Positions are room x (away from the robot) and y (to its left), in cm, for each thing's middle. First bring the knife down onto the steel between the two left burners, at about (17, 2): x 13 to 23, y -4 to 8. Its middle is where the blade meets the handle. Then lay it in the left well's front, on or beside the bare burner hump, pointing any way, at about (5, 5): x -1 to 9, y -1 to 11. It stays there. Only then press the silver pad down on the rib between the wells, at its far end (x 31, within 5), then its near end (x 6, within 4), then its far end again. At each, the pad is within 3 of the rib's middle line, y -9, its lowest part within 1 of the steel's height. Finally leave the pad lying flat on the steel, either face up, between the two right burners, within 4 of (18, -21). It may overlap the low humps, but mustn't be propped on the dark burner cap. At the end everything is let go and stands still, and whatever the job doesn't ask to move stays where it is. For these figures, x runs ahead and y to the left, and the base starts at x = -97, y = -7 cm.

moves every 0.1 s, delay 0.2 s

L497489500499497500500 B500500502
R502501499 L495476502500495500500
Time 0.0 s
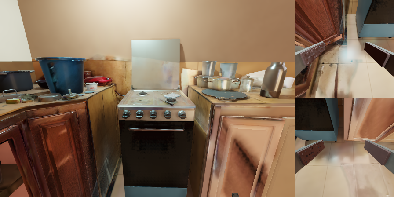C517 R608688376501570572600499499094e610645254 L403701364499569573600503498094e398648241 E500517

R502501499 L492462502499493499500
L489452501498490499500
R502501499 L489449502499489499500
R502501499 L489449502498489498500
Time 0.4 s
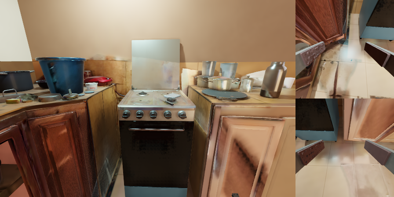C517 R608688376501570572600499499094e610645254 L400690364494571570600501507094e401648244 E500517

L488448503498489498500
L488448503499489499500
L488448502499488499500
L488448502498488499500
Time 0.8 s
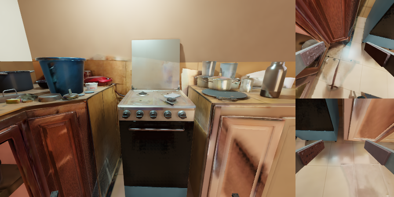C517 R608688376501570572600499499094e610645254 L395669364484574565597499525094e409646257 E500517

R500498500 L488445502498489499500
L490447502499489497500e550467550
R500502500 L490448501499488497500e510470548
R500502500 L487446502499488499500
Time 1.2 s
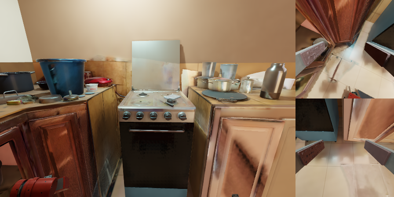C517 R606685377502569572600499498094e606641255 L388646367475577559591498541094e421634277 E500517

L486446501499488499500
L487446501499488499500e481464544
L487447501498489499500e475461542
L486447501498489499500
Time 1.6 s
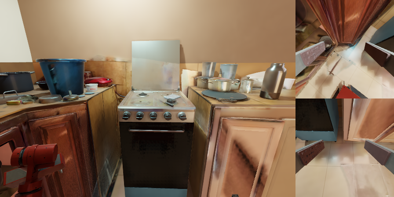C517 R606686377502569572600499498094e606641255 L383625367468580551582496557094e423619297 E500517

L487446501499488499500
L487446500499488499500
L486447500498488499500e484448526
L486447500498488499500e483447522
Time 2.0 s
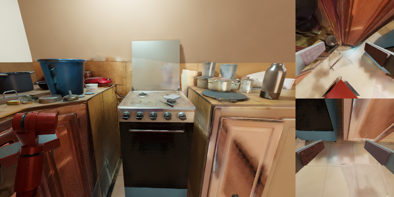C517 R606686377502569572600499498094e606641255 L378603368462583542572497570094e417601313 E500517

L486447500499489499500
L487447500499489498500
L488451499498489499500
L489456498500490501500
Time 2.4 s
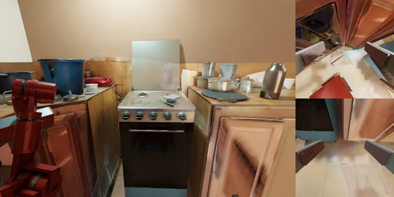C517 R606686377502569572600499498094e606641254 L372582368458585531557499582094e411579322 E500517

L493474499500495500500
R500498500 L494482499498497499500e478476499
L495479500499495499500e483474499
R500502500 L494485499
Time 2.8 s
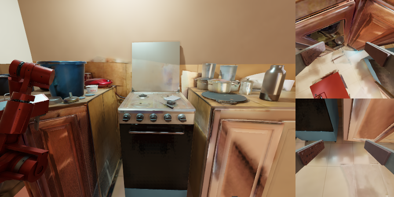C517 R605690373503569572600499496094e604643250 L368573366456587525548499588094e399568322 E500517

R500505499 L498493500
R500508499 L499497500
R501508500 L499497500
R500506500 L499497500
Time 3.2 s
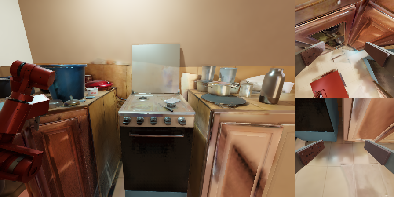C517 R606695376503569572600499497094e606643253 L368574367456587522545500589094e396568323 E500517

R500503500 L499497500
L499498500e504501500
Le504502500
hold
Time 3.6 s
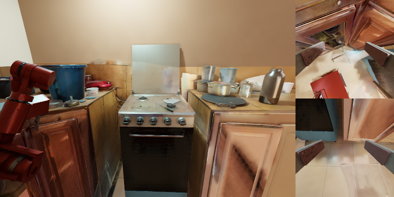C517 R606696376503570572600499497094e606643253 L368574367456587522545500589094e396568323 E500517

hold
hold
hold
E665540
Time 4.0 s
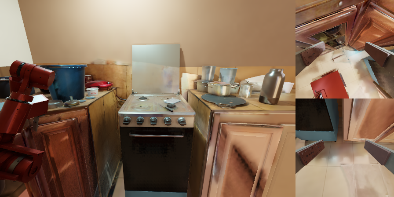C517 R606697376503570572600499497094e606643253 L367574367456587522544500590094e396568323 E503518

E665540
E618513
E547501
E509500
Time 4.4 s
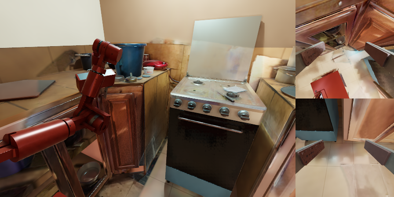C524 R651692321531570565591499458094e602639208 L428570406468587537576500565094e437563355 E525525

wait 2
B504498494
B509495489
B513493484
B515491482
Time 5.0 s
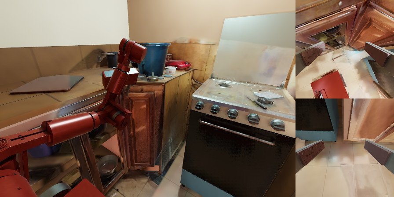C524 R664693298541570559583499444094e598639194 L458571418474587542586500552094e460564366 E533525

B516490480
B516490480
B516490480
B516490481
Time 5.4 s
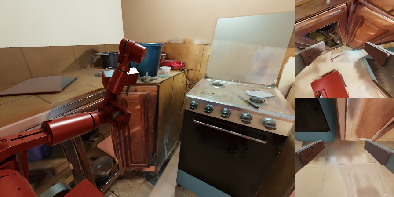C524 R665692294541570559582499443094e597638190 L459570416475587542586500551094e460563363 E533525

B516490481
B516490481
B516491480
B515491480
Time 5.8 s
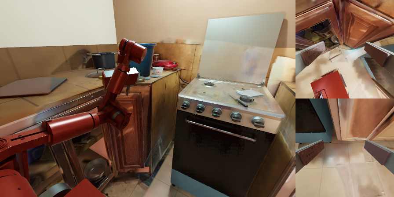C524 R661694295541570559583499444094e594640192 L456571417475587542586500551094e456565365 E533525

B515491480
B515490481
B516490481
B516490481
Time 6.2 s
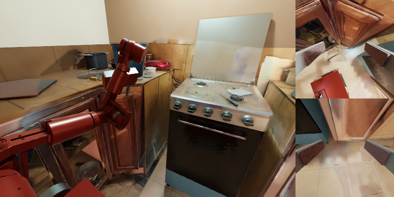C525 R662698301540570559583499445094e596644197 L455576420474587542585500552094e456569368 E533525

B516490481
B516490480
B516491480
B516491480
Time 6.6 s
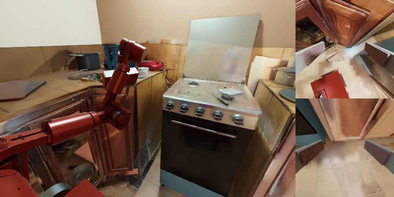C525 R664696295541570559583499444094e597643191 L457574415474587542585500552094e458567363 E533525

B516491480
B516490481
B516490481
B516490481
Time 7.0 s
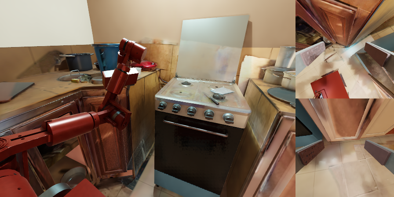C523 R669689299541570559583499444094e602635196 L464567421475587542586500551094e464560368 E533525

B516491481
B516491480
B516491480
B516490480
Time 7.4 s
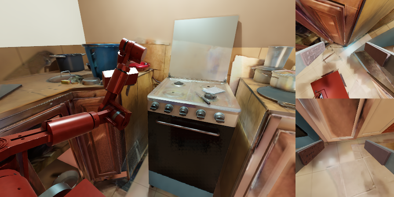C524 R668695295541570559582499443094e601641192 L463573418475587542586500551094e464566365 E533525

B516490480
B516490481
B516491481
B516491481
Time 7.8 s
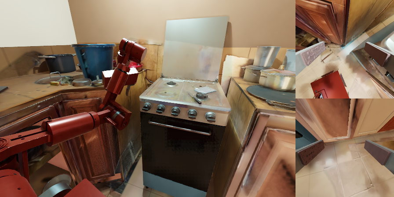C524 R664697296541570559583499444094e597643193 L458574418475587542586500551094e459568365 E533525

B515491481
B515490480
B516490480
B516490480
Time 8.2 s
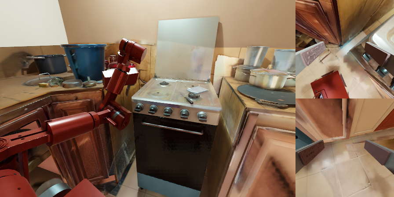C524 R664694295541570559583499444094e597640192 L458572416475587542586500551094e459565364 E533525

B516491481
B516491481
B516491481
B516491480
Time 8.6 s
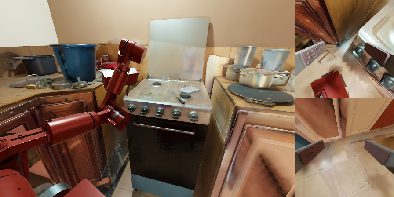C524 R664695297541570559583499444094e598641193 L458573416474587542585500552094e459566364 E533525

B516491480
B516491480
B516490480
B516490481
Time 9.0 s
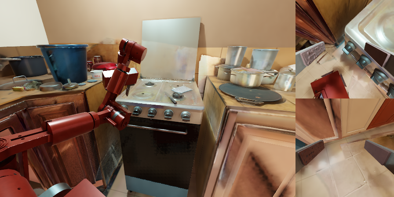C524 R665692295541570559582499443094e598638192 L460570418475587542586500551094e461563366 E533525

B516490481
B516491481
B516491481
B516491480
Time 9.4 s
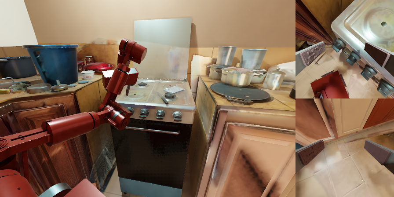C524 R664694296541570559582499443094e597640193 L459571418475587542586500551094e460565366 E533525

B516491480
B516491480
B516491480
B516491481
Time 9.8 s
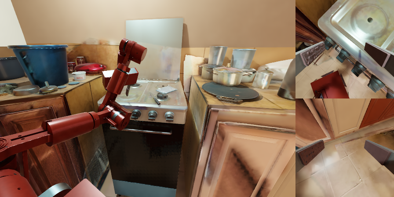C524 R666694295541570559583499444094e599640191 L460571415474587542586500552094e461565363 E533525

B516491481
B516491481
B516491481
B516491481
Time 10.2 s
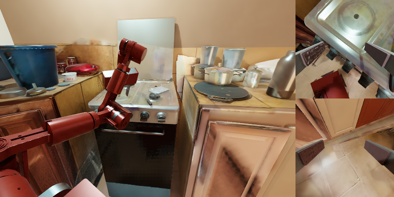C524 R661695299541570559582499443094e593641195 L456573421475587542586500551094e456566368 E533525

B516491481
B516490480
B516490480
B516491480
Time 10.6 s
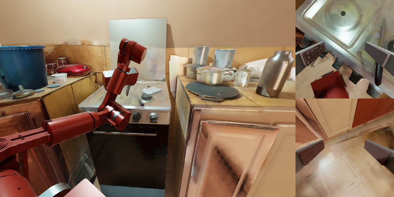C524 R663693291541570559583499444094e596639188 L458570413475587542586500551094e458564360 E533525

B516491480
B516491481
B516491481
B516491481
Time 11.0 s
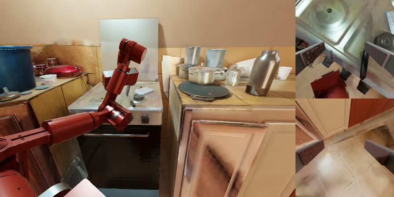C524 R665694295541570559582499443094e598640191 L460571417475587542586500551094e461565365 E533525

B516491481
B516491480
B512493486
B507496491
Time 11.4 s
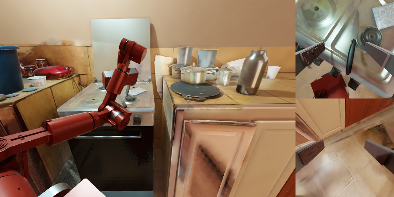C525 R665695294541570559583499444094e598641190 L458572414474587542586500552094e459566362 E533525

hold
hold
hold
hold
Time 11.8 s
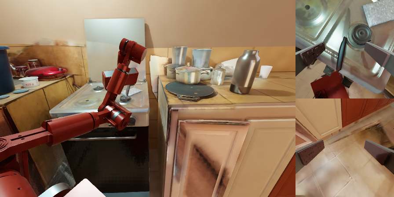C524 R666696296541570559583499444094e599642192 L460574417475587542586500551094e461567365 E533525

hold
L497505502500504500460
L495510504500507500460
L496508503500505500466
L497509502500506501484
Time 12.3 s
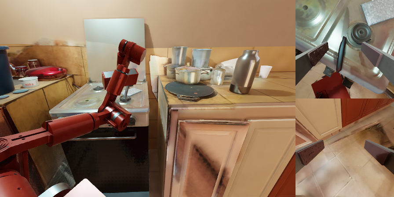C524 R666696296541570559583499444094e599642192 L460575417476587543588500548069e460569365 E533525

L496512502500507501494
L496513502500507500500
L497513502500505500500
L498513501e503514496
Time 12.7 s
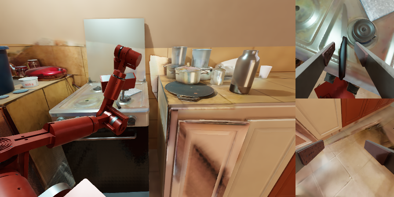C524 R666696296541570559583499444094e599642192 L459580419480587546592501539045e458575366 E533525

L499510500e505511495
L501507500
L500503500500501500460
L500501500500501500460
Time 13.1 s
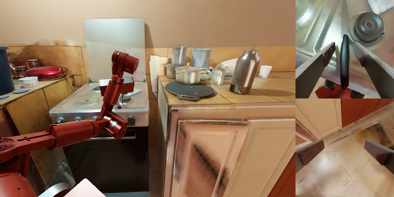C524 R666696296541570559583499444094e599642192 L457585419482587546593501536045e457580365 E533525

L500500500500500500473
L500500500500500500483
L500500500500500500483
L500499500500500500483
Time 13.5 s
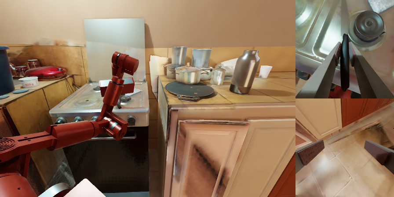C524 R666696296541570559583499444094e599642192 L458585419482587546594501535017e457580365 E533525

L499490501
L498482502
L489479508
L480480513
L480482513
L483484512
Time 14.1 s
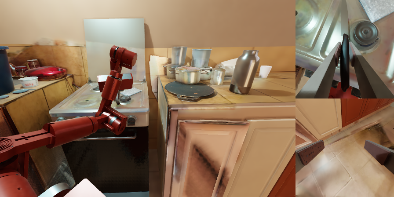C524 R666696296541570559583499444094e599642192 L455579421482587546594501535017e456574367 E533525

L491492507
L498498502
hold
hold
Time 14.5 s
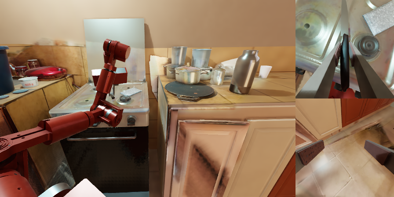C524 R666696296541570559583499444094e599642192 L448574426482587546593501536017e451569369 E533525

L495499503500499500490
L490500507500497499490
L488501508
L488501507499498500490
L489501507499497500490
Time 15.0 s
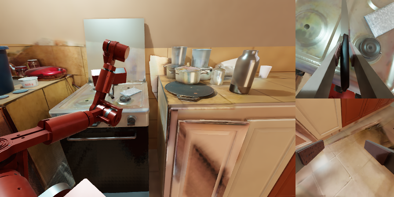C524 R666696296541570559583499444094e599642192 L447574427481587546593500537017e450569369 E533525

L489500508500497500490
L489500507500497500490
L489501507500497499490
L489501508499497499490
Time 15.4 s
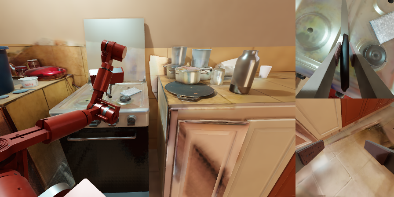C524 R666696296541570559583499444094e599642192 L442575431479587544591501541017e446568370 E533525

L488501508
L487501507499498500490e481496504
L488501507500497500490
L488500508500497500490
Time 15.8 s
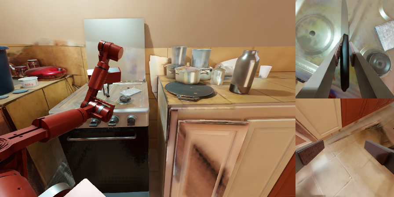C524 R666696296541570559583499444094e599642192 L437576434479588542590500544017e440566372 E533525

L489500508499497499490
L489501507499497500490
L489501507500497500490e485496502
L489501507500498499490e485494502
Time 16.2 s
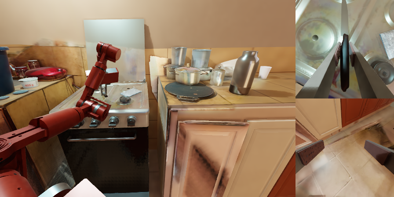C524 R666697296541570559583499444094e599642192 L432578438477588541588500548017e434565373 E533525

L488502507499498500490
L489502508499497500490
L489501508500497499490
L488501507499497499490
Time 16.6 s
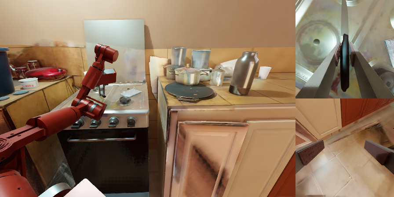C525 R663697294541570559583499444094e596641191 L424578439476589539586500551017e426563372 E533525

L488501507499497500490
L489501507
L489502507499498500490
L489503508499497499490
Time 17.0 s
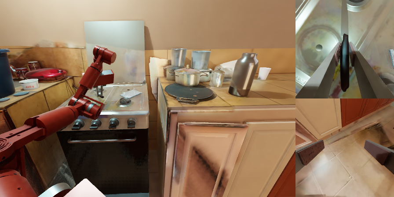C525 R663699294541570559583499444094e596641191 L419581442475589538584500555017e423562372 E533525

L489502507500497499490
L489503507499497500490
L489502507499497500490
L489502507500497500490
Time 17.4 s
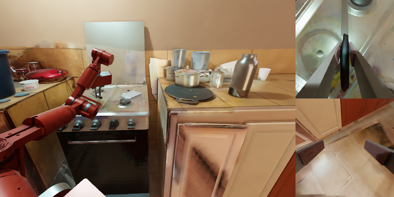C524 R667698296541570559583499444094e600638193 L419582448474590536581500558017e424559375 E533525

L489505507499497500490
R500502500 L490504507
L491504506
R500502500 L491508506
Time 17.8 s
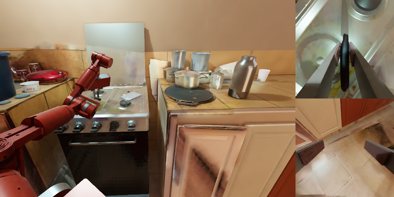C525 R663705297541570559583499444094e597642193 L411590451473590534579500562017e419563374 E533525

R500503500 L495508504
R500502500 L499507500
L500504499
hold
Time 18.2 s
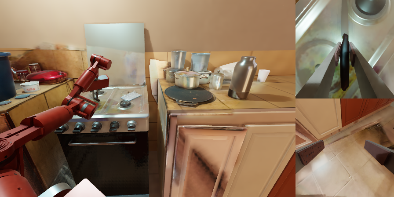C525 R663705297541570559583499444094e597642194 L408593454472589535579500562018e417564374 E533525

L500495499
L500490498500502500490
L499487491501505500490
L498486484501506500490
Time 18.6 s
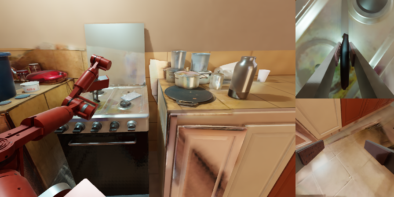C525 R663705297541570559583499444094e597642194 L407593453473590535579501561018e416565374 E533525

L497489483501505500490
L498490485501505501490
L498496486501504501490
L498500487501503500490
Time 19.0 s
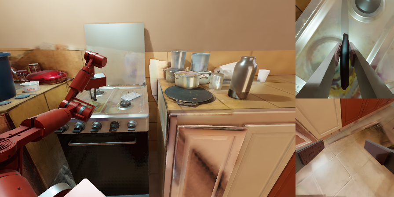C525 R663705297541570559583499444094e597642194 L407588447476589538584500554018e413568374 E533525

L498502487500504500490
L498502487500504501490
L498501487500503501490
L498501487501503500490
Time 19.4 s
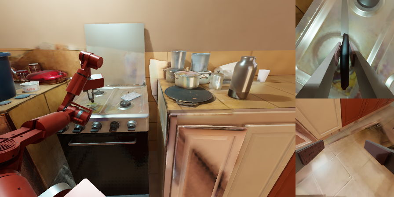C525 R663705297541570559583499444094e597642194 L406587441478589540587499549018e409573373 E533525

L498501487501504500490e488509496
L498501490500503501490e489505497
L498501490500503501490
L498502487501503500490
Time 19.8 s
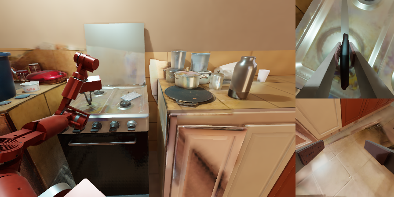C525 R663705297541570559583499444094e597642194 L405588435479588542590500545017e406577372 E533525

L498503487501503500490
L499503487500504500490
L499502487500504500490
L498503487
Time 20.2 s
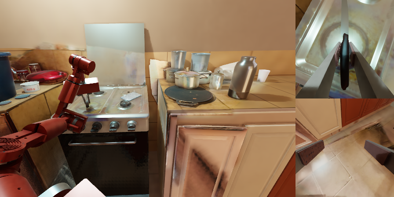C525 R663705297541570559583499444094e597642194 L404589430481588544592499540017e403581370 E533525

L498504488
L498503488500501501490
L498505488
L499507489
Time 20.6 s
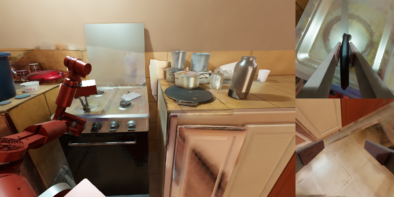C525 R663705297541570559583499444094e597642194 L404590424482588545593500537017e402584369 E533525

L500507495e493507495
L500507499e493505496
L499503500500500500523
L500500500500500500523
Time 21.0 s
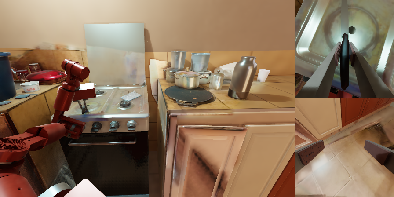C525 R663705297541570559583499444094e597642194 L403594421482588544593500537017e401587368 E533525

L500500500501500500513
hold
hold
hold
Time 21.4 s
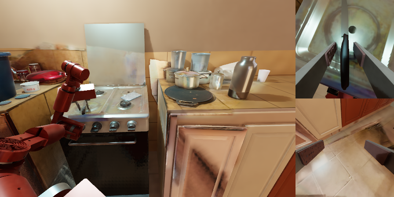C525 R663705297541570559583499444094e597642194 L403594421482587545593500537039e400588367 E533525

L501488501
L502477502
L510478508502506500500
L517482513504512500500
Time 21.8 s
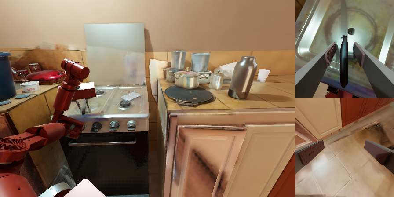C525 R663705297541570559583499444094e597642194 L403591421482587545593500537039e400586368 E533525

L519483514504513500500
L519483514504513501500
L517485513505513501500
L515487511504512501500e493492499
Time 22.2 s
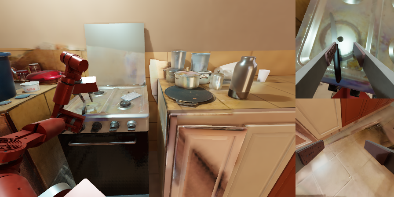C525 R663705297541570559583499444094e597642194 L410583426490585551598499521039e401580370 E533525

L515488511503511501500e493491500
L514487511504511500500
L508492506503506500500
L501498501
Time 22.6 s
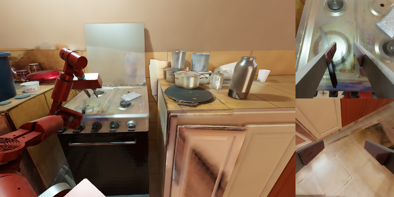C525 R663705297541570559583499444094e597642194 L417578431499582557600500503039e400576370 E533525

hold
hold
L505500504500503500540
L511500507501505500540
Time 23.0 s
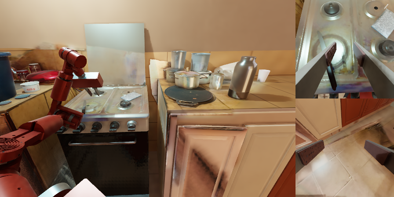C525 R663705297541570559583499444094e597642194 L418576432501581559600499499039e400576370 E533525

L512500507501505499537
L511501507501505499518
L511501508501506500500
L511500508501506500500
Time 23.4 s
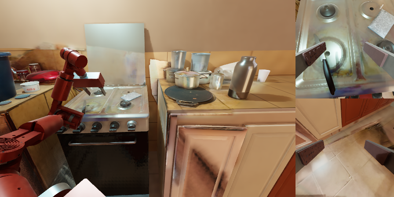C525 R663705297541570559583499444094e597642194 L422576435505580560600499493091e400576370 E533525

L511501508501505500500
L511501507501505500500
L511501507501506499500
L511501508500506499500
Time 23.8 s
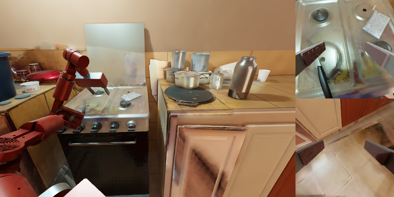C525 R663705297541570559583499444094e597642194 L426577438510579560599499485093e401576371 E533525

L512502508500505500500
L511501507501505500500
L511501507501506500500
L511502508501506500500
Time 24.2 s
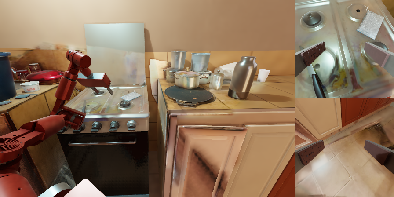C525 R663705297541570559583499444094e597642194 L431578441515579559597499477093e402576371 E533525

L511502508501505499500
L511502507501505499500
L512502507501506500500
L512502507501506500500
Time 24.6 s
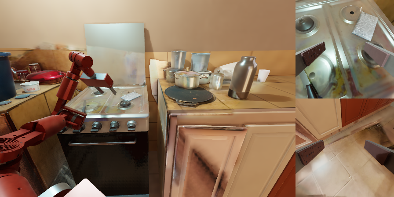C525 R663705297541570559583499444094e597642194 L436579445521578559595498468093e403576371 E533525

L511502507501505499500e497499500
L511502508501505499500e497498500
L511503508501506500500
L511503507501506500500
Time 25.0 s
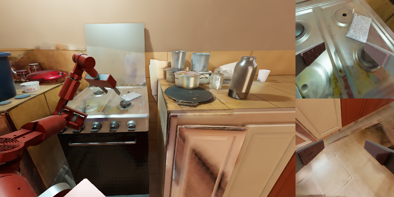C525 R663705297541570559583499444094e597642194 L442580447527577558591498460093e404577371 E533525

L511502507501505500500
L511502507501505500500
L511502507501506499500
L511502508501506499500
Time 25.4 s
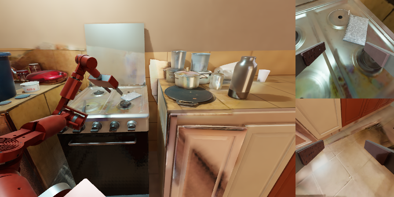C525 R663705297541570559583499444094e597642194 L446581451531576557588499453093e404576371 E533525

L511503508501505500500
L512503507501505500500
L507501504500503499500
L506501504500503499500
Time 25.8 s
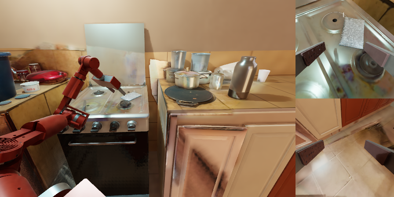C525 R663705297541570559583499444094e597642194 L451583454537575555584499445093e406575372 E533525

L509502506501505500500
L509502506501505500500
L508502505501504500500
L508501504501503500500
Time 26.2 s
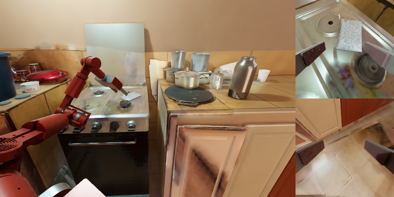C525 R663705297541570559583499444094e597642194 L454584456541575553580499440093e407575372 E533525

L505500503500502499500
L504501503500502499500
L505502504
L506501503
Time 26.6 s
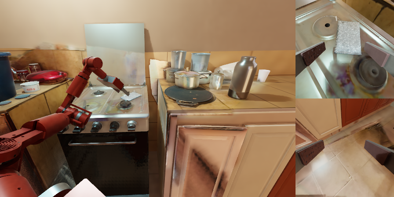C525 R663705297541570559583499444094e597642194 L457585458543574552578499437093e408574373 E533525

L505501503
L504501503
L504500502501501500500
L503500502
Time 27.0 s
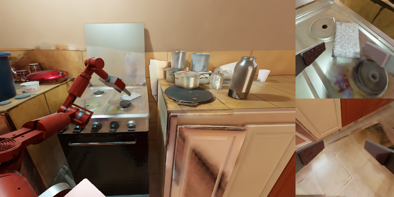C525 R663705297541570559583499444094e597642194 L460586459544574551577498436093e410573373 E533525

L503501503
L504501503
L504500502500501500500
L503500502
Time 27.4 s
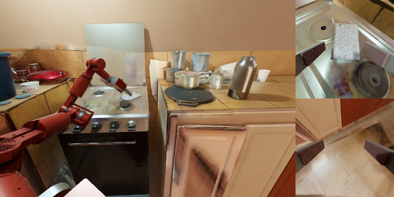C525 R663705297541570559583499444094e597642194 L461586460545574551576499435093e411573373 E533525

L503501502
L504501502
L504501502500501500500
L503500503
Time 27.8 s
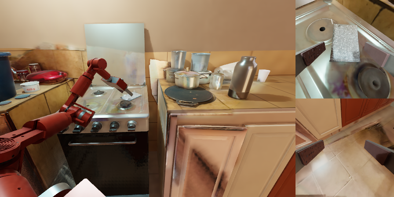C525 R663705297541570559583499444094e597642194 L463587461545574550576498435093e412573373 E533525

L502500502
hold
hold
hold
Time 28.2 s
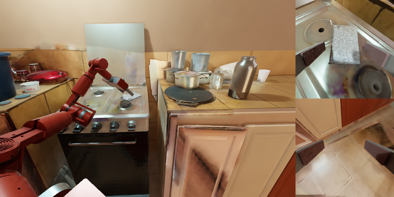C525 R663705297541570559583499444094e597642194 L464587462546574550575498434093e413572373 E533525

hold
L503504503
L506508506501501500500
L505506505
L502507502
L500508500
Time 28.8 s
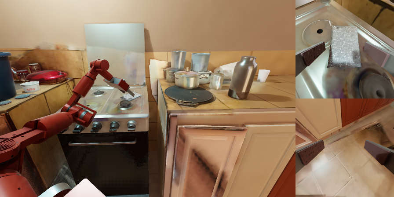C525 R663705297541570559583499444094e597642194 L465588463546573550575499433093e414572373 E533525

L500509500
L500508500
L500506500
L500505500
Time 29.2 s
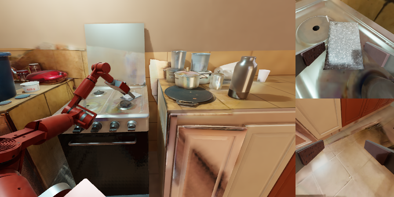C525 R663705297541570559583499444094e597642194 L466593463546573550574499433093e414575373 E533525

L500502500500500500460
L500500500500500500460
L500500500500500500460
L499500500500500500460
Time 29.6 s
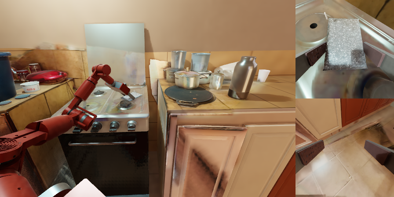C525 R663705297541570559583499444094e597642194 L466595463546573550574499433083e414576373 E533525

L499499500500500500460
L498486501
L497474502
L490475507
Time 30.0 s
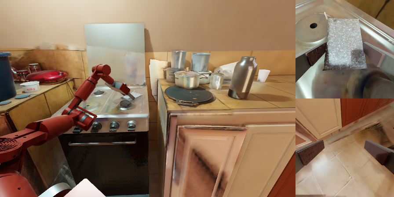C525 R663705297541570559583499444094e597642194 L466594463546574550574499433083e414575373 E533525

L484481512
L484484512
L485485511
L492491506
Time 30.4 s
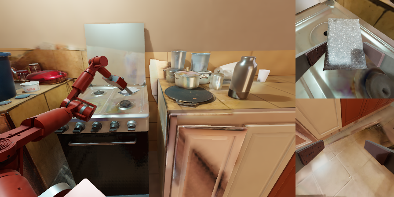C525 R663705297541570559583499444094e597642194 L461585467546574550574499433083e414566374 E533525

R500497500 L498495501
hold
R500503500
R500503500
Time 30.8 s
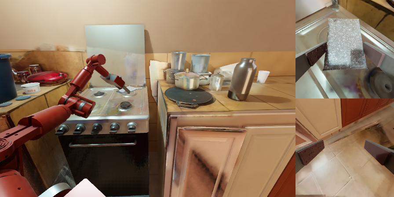C524 R661703293542570558582499443094e593638191 L458581469547573550573500432083e413559374 E533525

hold
hold
hold
hold
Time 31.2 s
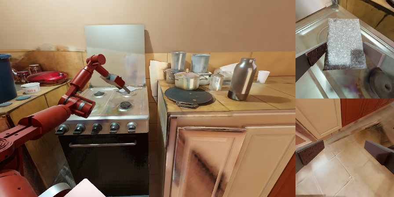C524 R661704293542570558582499443094e593638191 L459581469547573550573499432083e413559374 E533525

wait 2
L495500504500496500490
L490501507499492500490
L490502507499493500490
L490501507500493500490
L489501508500491501490
L490501507500492501490
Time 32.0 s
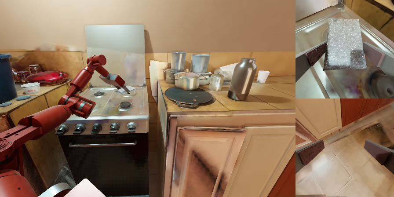C524 R661704293542570558582499443094e593638191 L456581471543573552578498438083e413559374 E533525

L490501507500493500490
L489503508500492500490
L489503508500491500490
L488502507500491500490
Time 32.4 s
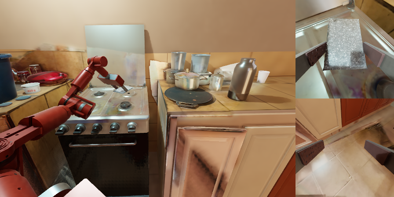C524 R661704293542570558582499443094e593638191 L451581475535574558586499450083e413559374 E533525

L488502507500491500490
L489503508500491501490
L489503508500492501490
L489502508500492500490
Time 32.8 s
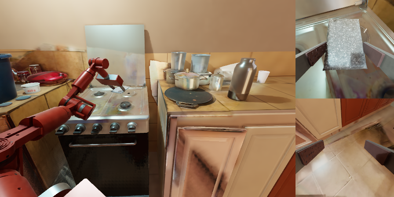C524 R661704293542570558582499443094e593638191 L445583479526574562593499463083e413560374 E533525

L489503508500491500490
L490504507500491500490
L492503505499494500490
L492503506499494500490
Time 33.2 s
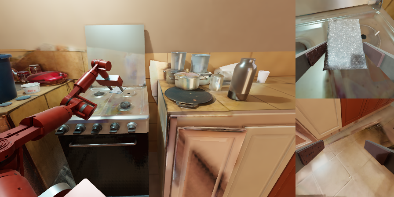C524 R661704293542570558582499443094e593638191 L441585482517574565597499476083e415559374 E533525

L490503507500491500490
R500498500e500497500 L492502505500493501490e504497500
L493505505500495501490
L491507506500494500490
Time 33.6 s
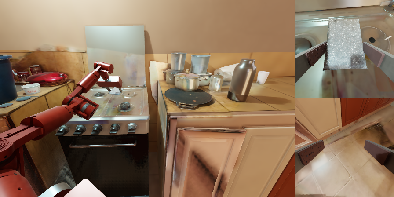C524 R668707299540570559583499444094e602640196 L439589486508575566599499489082e422560375 E533525

L491508506499493500490
L493509506499496500490
R500497501 L495508505
L497508502
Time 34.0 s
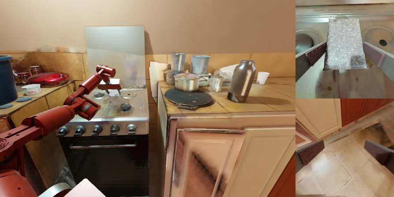C524 R667709299540570559583499444094e602640196 L436595489502575566600499498083e424560375 E533525

R500503499 L499507500
R500503499 L499504500
hold
L500495499
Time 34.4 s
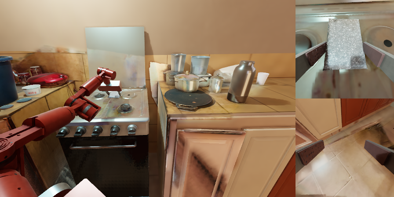C524 R664710297541570559583499444094e598641194 L433599488502575567600500497082e420562374 E533525

L500490498
L501484485
L502479473
L499484473
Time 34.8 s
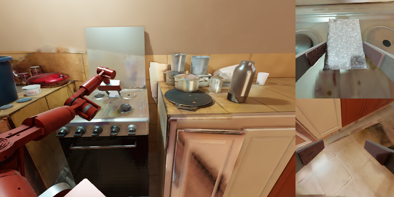C524 R664710296541570559583499444094e598641194 L433596487502575566600500497082e420563374 E533525

L499486476
L500493481
L500500486
L500502487
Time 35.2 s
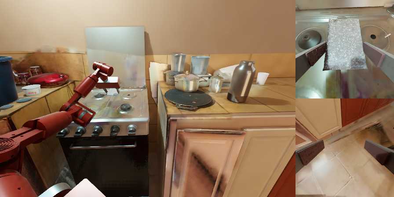C524 R664710297541570559583499444094e598641194 L433589476502575567600500497082e413570373 E533525

L501502486
L501502486
L500502489
L500502489
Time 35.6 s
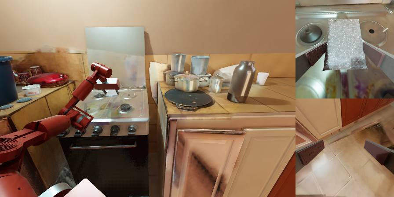C524 R664710297541570559583499444094e598641194 L434589470502575566600500497082e410575372 E533525

L500502487
L500502487
L500502487
L501502486
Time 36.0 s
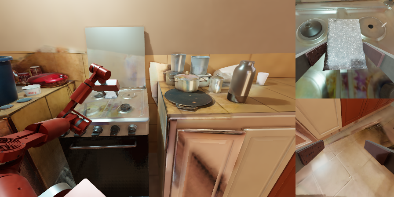C524 R664710297541570559583499444094e598641194 L434590464502575566600500497082e408578371 E533525

L501502486
L500502487
L500502488
L500502487
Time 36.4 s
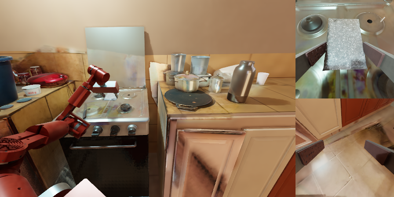C524 R664710297541570559583499444094e598641194 L434591458502575566600500497082e407582370 E533525

L501502486
L501502487
L500502487
L500502487
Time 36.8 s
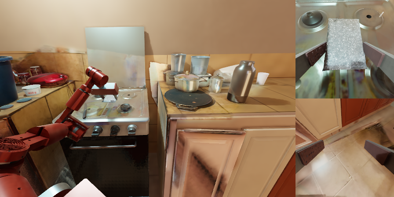C524 R664710297541570559583499444094e598641194 L434592453502575566600500497082e405585369 E533525

L501503487
L501502486e503510497
L500502487
L501503487
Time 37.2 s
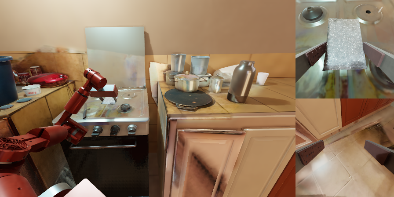C524 R664710297541570559583499444094e598641194 L434593447502575566600500497082e404588367 E533525

L501503487
L501503487
L500503487
L500503487
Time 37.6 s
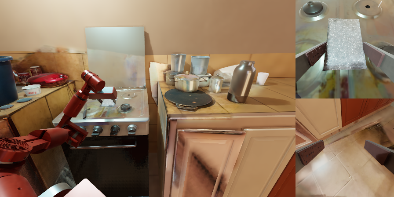C524 R664710297541570559583499444094e598641194 L434594441502575566600500497082e404591366 E533525

L501503487
L501504488
L501505488e508512497
L500506488e509513496
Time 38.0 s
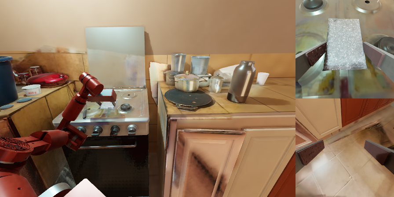C524 R664710297541570559583499444094e598641194 L435595435502575566600500497082e404594365 E533525

L501507488
L500506494
L500506499
L500504500
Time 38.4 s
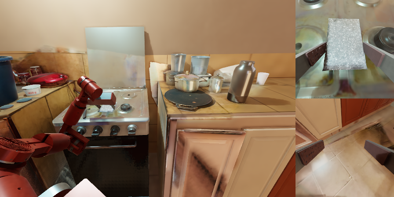C524 R664710297541570559583499444094e598641194 L435598430502575566600500497082e406599363 E533525

Le504504500
L500495501
L500490501
L499483514
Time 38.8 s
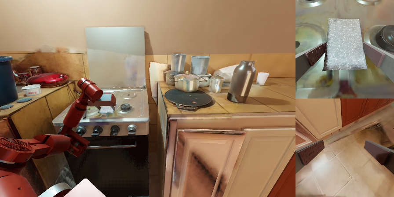C524 R664710297541570559583499444094e598641194 L435599430502575566600500498082e407599363 E533525

L498479528
L498480528
L498482524e508483509
L499490518e507490505
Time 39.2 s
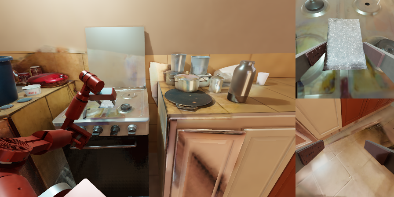C524 R664710297541570559583499444094e598641194 L434592438502575566600500498082e409593366 E533525

L500498514
L499501514
L499501514
L499500513
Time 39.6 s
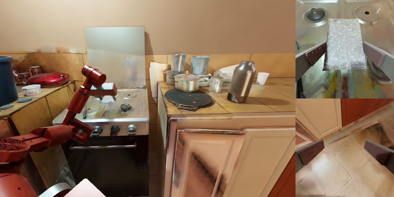C524 R664710297541570559583499444094e598641194 L434590446502575566600500498082e410589368 E533525

L499500511
L499501511
L499501513
L499501514
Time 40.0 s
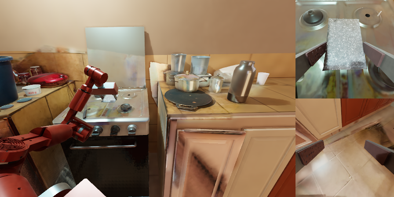C524 R664710297541570559583499444094e598641194 L434590450502575566600499497082e411587369 E533525

L499500513
L499501513
L499501514
L499501513
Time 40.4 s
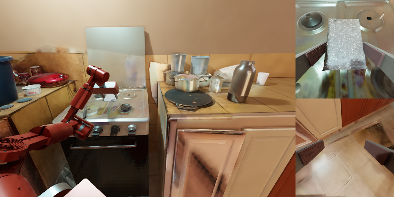C524 R664710297541570559583499444094e598641194 L434591456502575566600499497082e411585370 E533525

L499500513
L499501513
L499501513
L499501513
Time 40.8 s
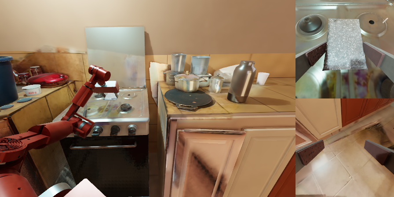C524 R664710297541570559583499444094e598641194 L433592463502575566600499497082e412582371 E533525

L499501514
L499501514
L499501513
L499501513
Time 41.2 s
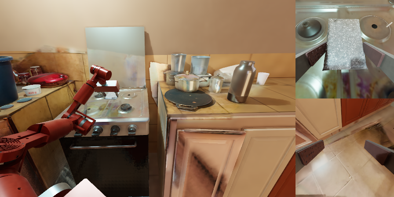C524 R664710296541570559583499444094e598641194 L433593469502575566600499498082e413579371 E533525

L499501513
L499501513
L499502513
L500502513
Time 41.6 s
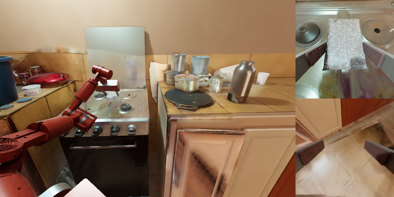C524 R664710296541570559583499444094e598641194 L432594474502575566600499498082e415576372 E533525

L500502513
L499501513
L499502513
L500503513
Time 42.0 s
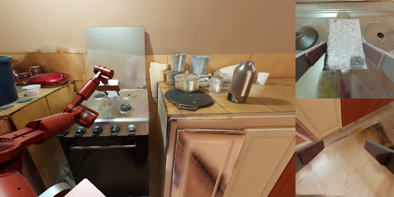C524 R664710296541570559583499444094e598641194 L432595480502575566600499498082e417571373 E533525

L500503513
L500503512
L500505511
L500505506
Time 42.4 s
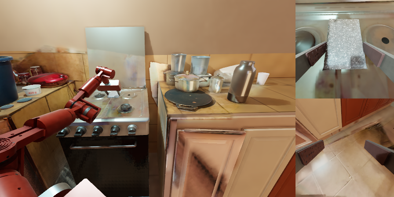C524 R664710296541570559583499444094e598641194 L432597486502575566600499498082e420566374 E533525

L500505501
L500504500
hold
L500495500
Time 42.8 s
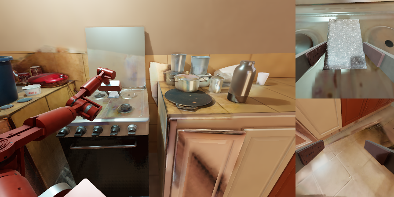C524 R664710296541570559583499444094e598641194 L432599488502574567600500497082e422563374 E533525

L501490499
L510484491
L520480484
L520483484
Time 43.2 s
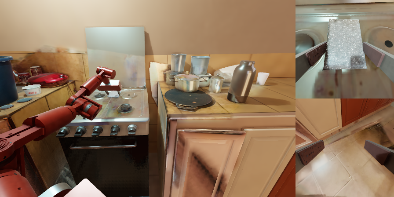C524 R664710297541570559583499444094e598641194 L433597487502575566600500498082e422562374 E533525

L517486485
L509492492
L501498498
hold
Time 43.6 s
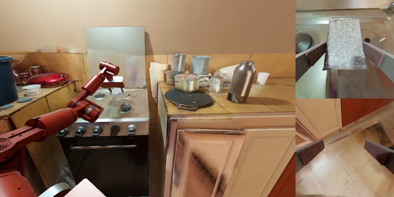C524 R664710296541570559583499444094e598641194 L441590481502575566600500497082e423565374 E533525

hold
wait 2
L505500496
L509501493
L510502492501500500490
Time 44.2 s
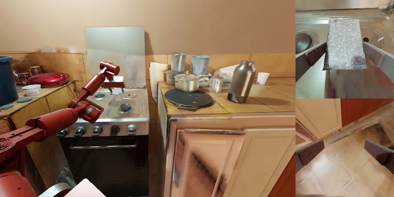C524 R664710296541570559583499444094e598641194 L441590480502575566600500497082e423566374 E533525

L506501495
L506502495
L509501492
L510502491
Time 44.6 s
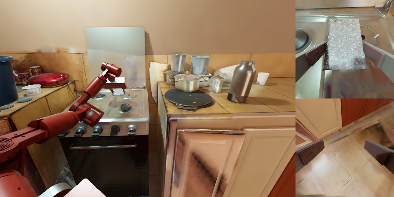C524 R664710297541570559583499444094e598641194 L444590477502574567600500497082e423570373 E533525

L510502491501500500490
L510502491
L510503491
L511502491
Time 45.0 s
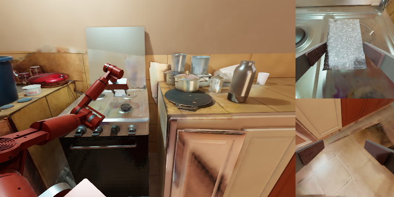C524 R664710296541570559583499444094e598641194 L449591474502574568600500497082e424574373 E533525

L510502492
L510503492501500500490
L510503492
L510504491
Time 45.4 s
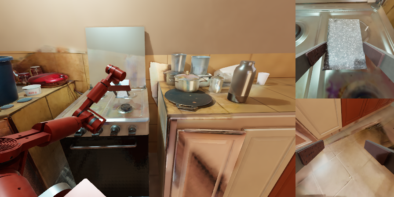C524 R664710296541570559583499444094e598641194 L453592470502573568600499498082e426577372 E533525

L510503491
L510504492501500500490
L510504492
L509506492
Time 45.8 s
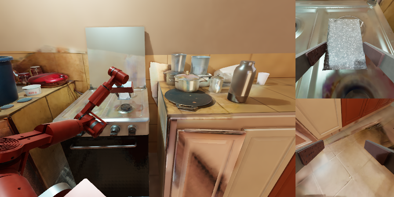C524 R664710296541570559583499444094e598641194 L457593466502573568600499498082e427580372 E533525

L509506492
L508507493
L508508494
L504508497
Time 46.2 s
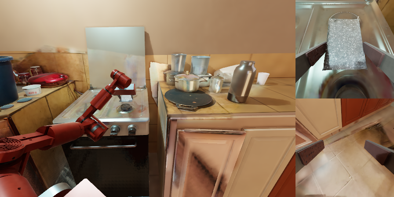C524 R664710296541570559583499444094e598641194 L461596463502572569600499498082e429584370 E533525

L501508499
L500504500501500500514
L500500500501500500512
L500500500500500500507
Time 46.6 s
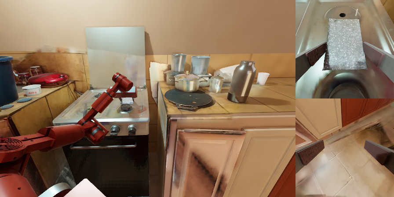C524 R664710296541570559583499444094e598641194 L463599461502573569600500498084e429587370 E533525

hold
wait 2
L500489500
L500479500
L502467493499501500500
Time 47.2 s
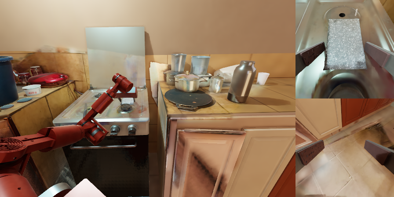C524 R664710296541570559583499444094e598641194 L463599461502572569600500498094e429588369 E533525

L503459486498500500500
L506459480497500500500e518472504
L508463475496500500500e519474502
L507472477497500500500
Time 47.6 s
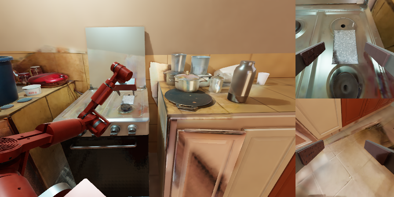C524 R664710297541570559583499444094e598641194 L463584457502573568600500498094e432578372 E533525

L505480480498501500500
L503491489
L501497498
hold
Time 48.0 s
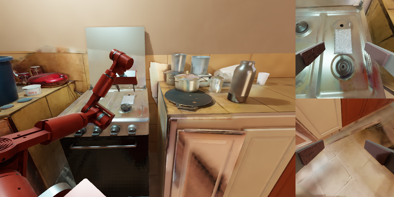C524 R664710296541570559583499444094e598641194 L465574448502576565600500497094e437570372 E533525

hold
hold
hold
hold
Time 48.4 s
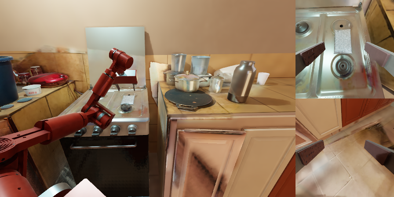C524 R664710296541570559583499444094e598641194 L465573448502576565600500497094e438570372 E533525

hold
hold
hold
hold
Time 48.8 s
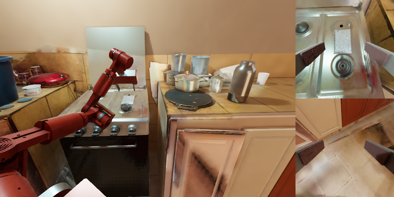C524 R664710296541570559583499444094e598641194 L465573448502576565600500497094e438570372 E533525

hold
hold
hold
hold
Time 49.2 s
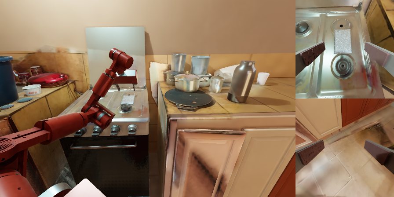C524 R664710296541570559583499444094e598641194 L465573448502576565600500497094e438570372 E533525

done
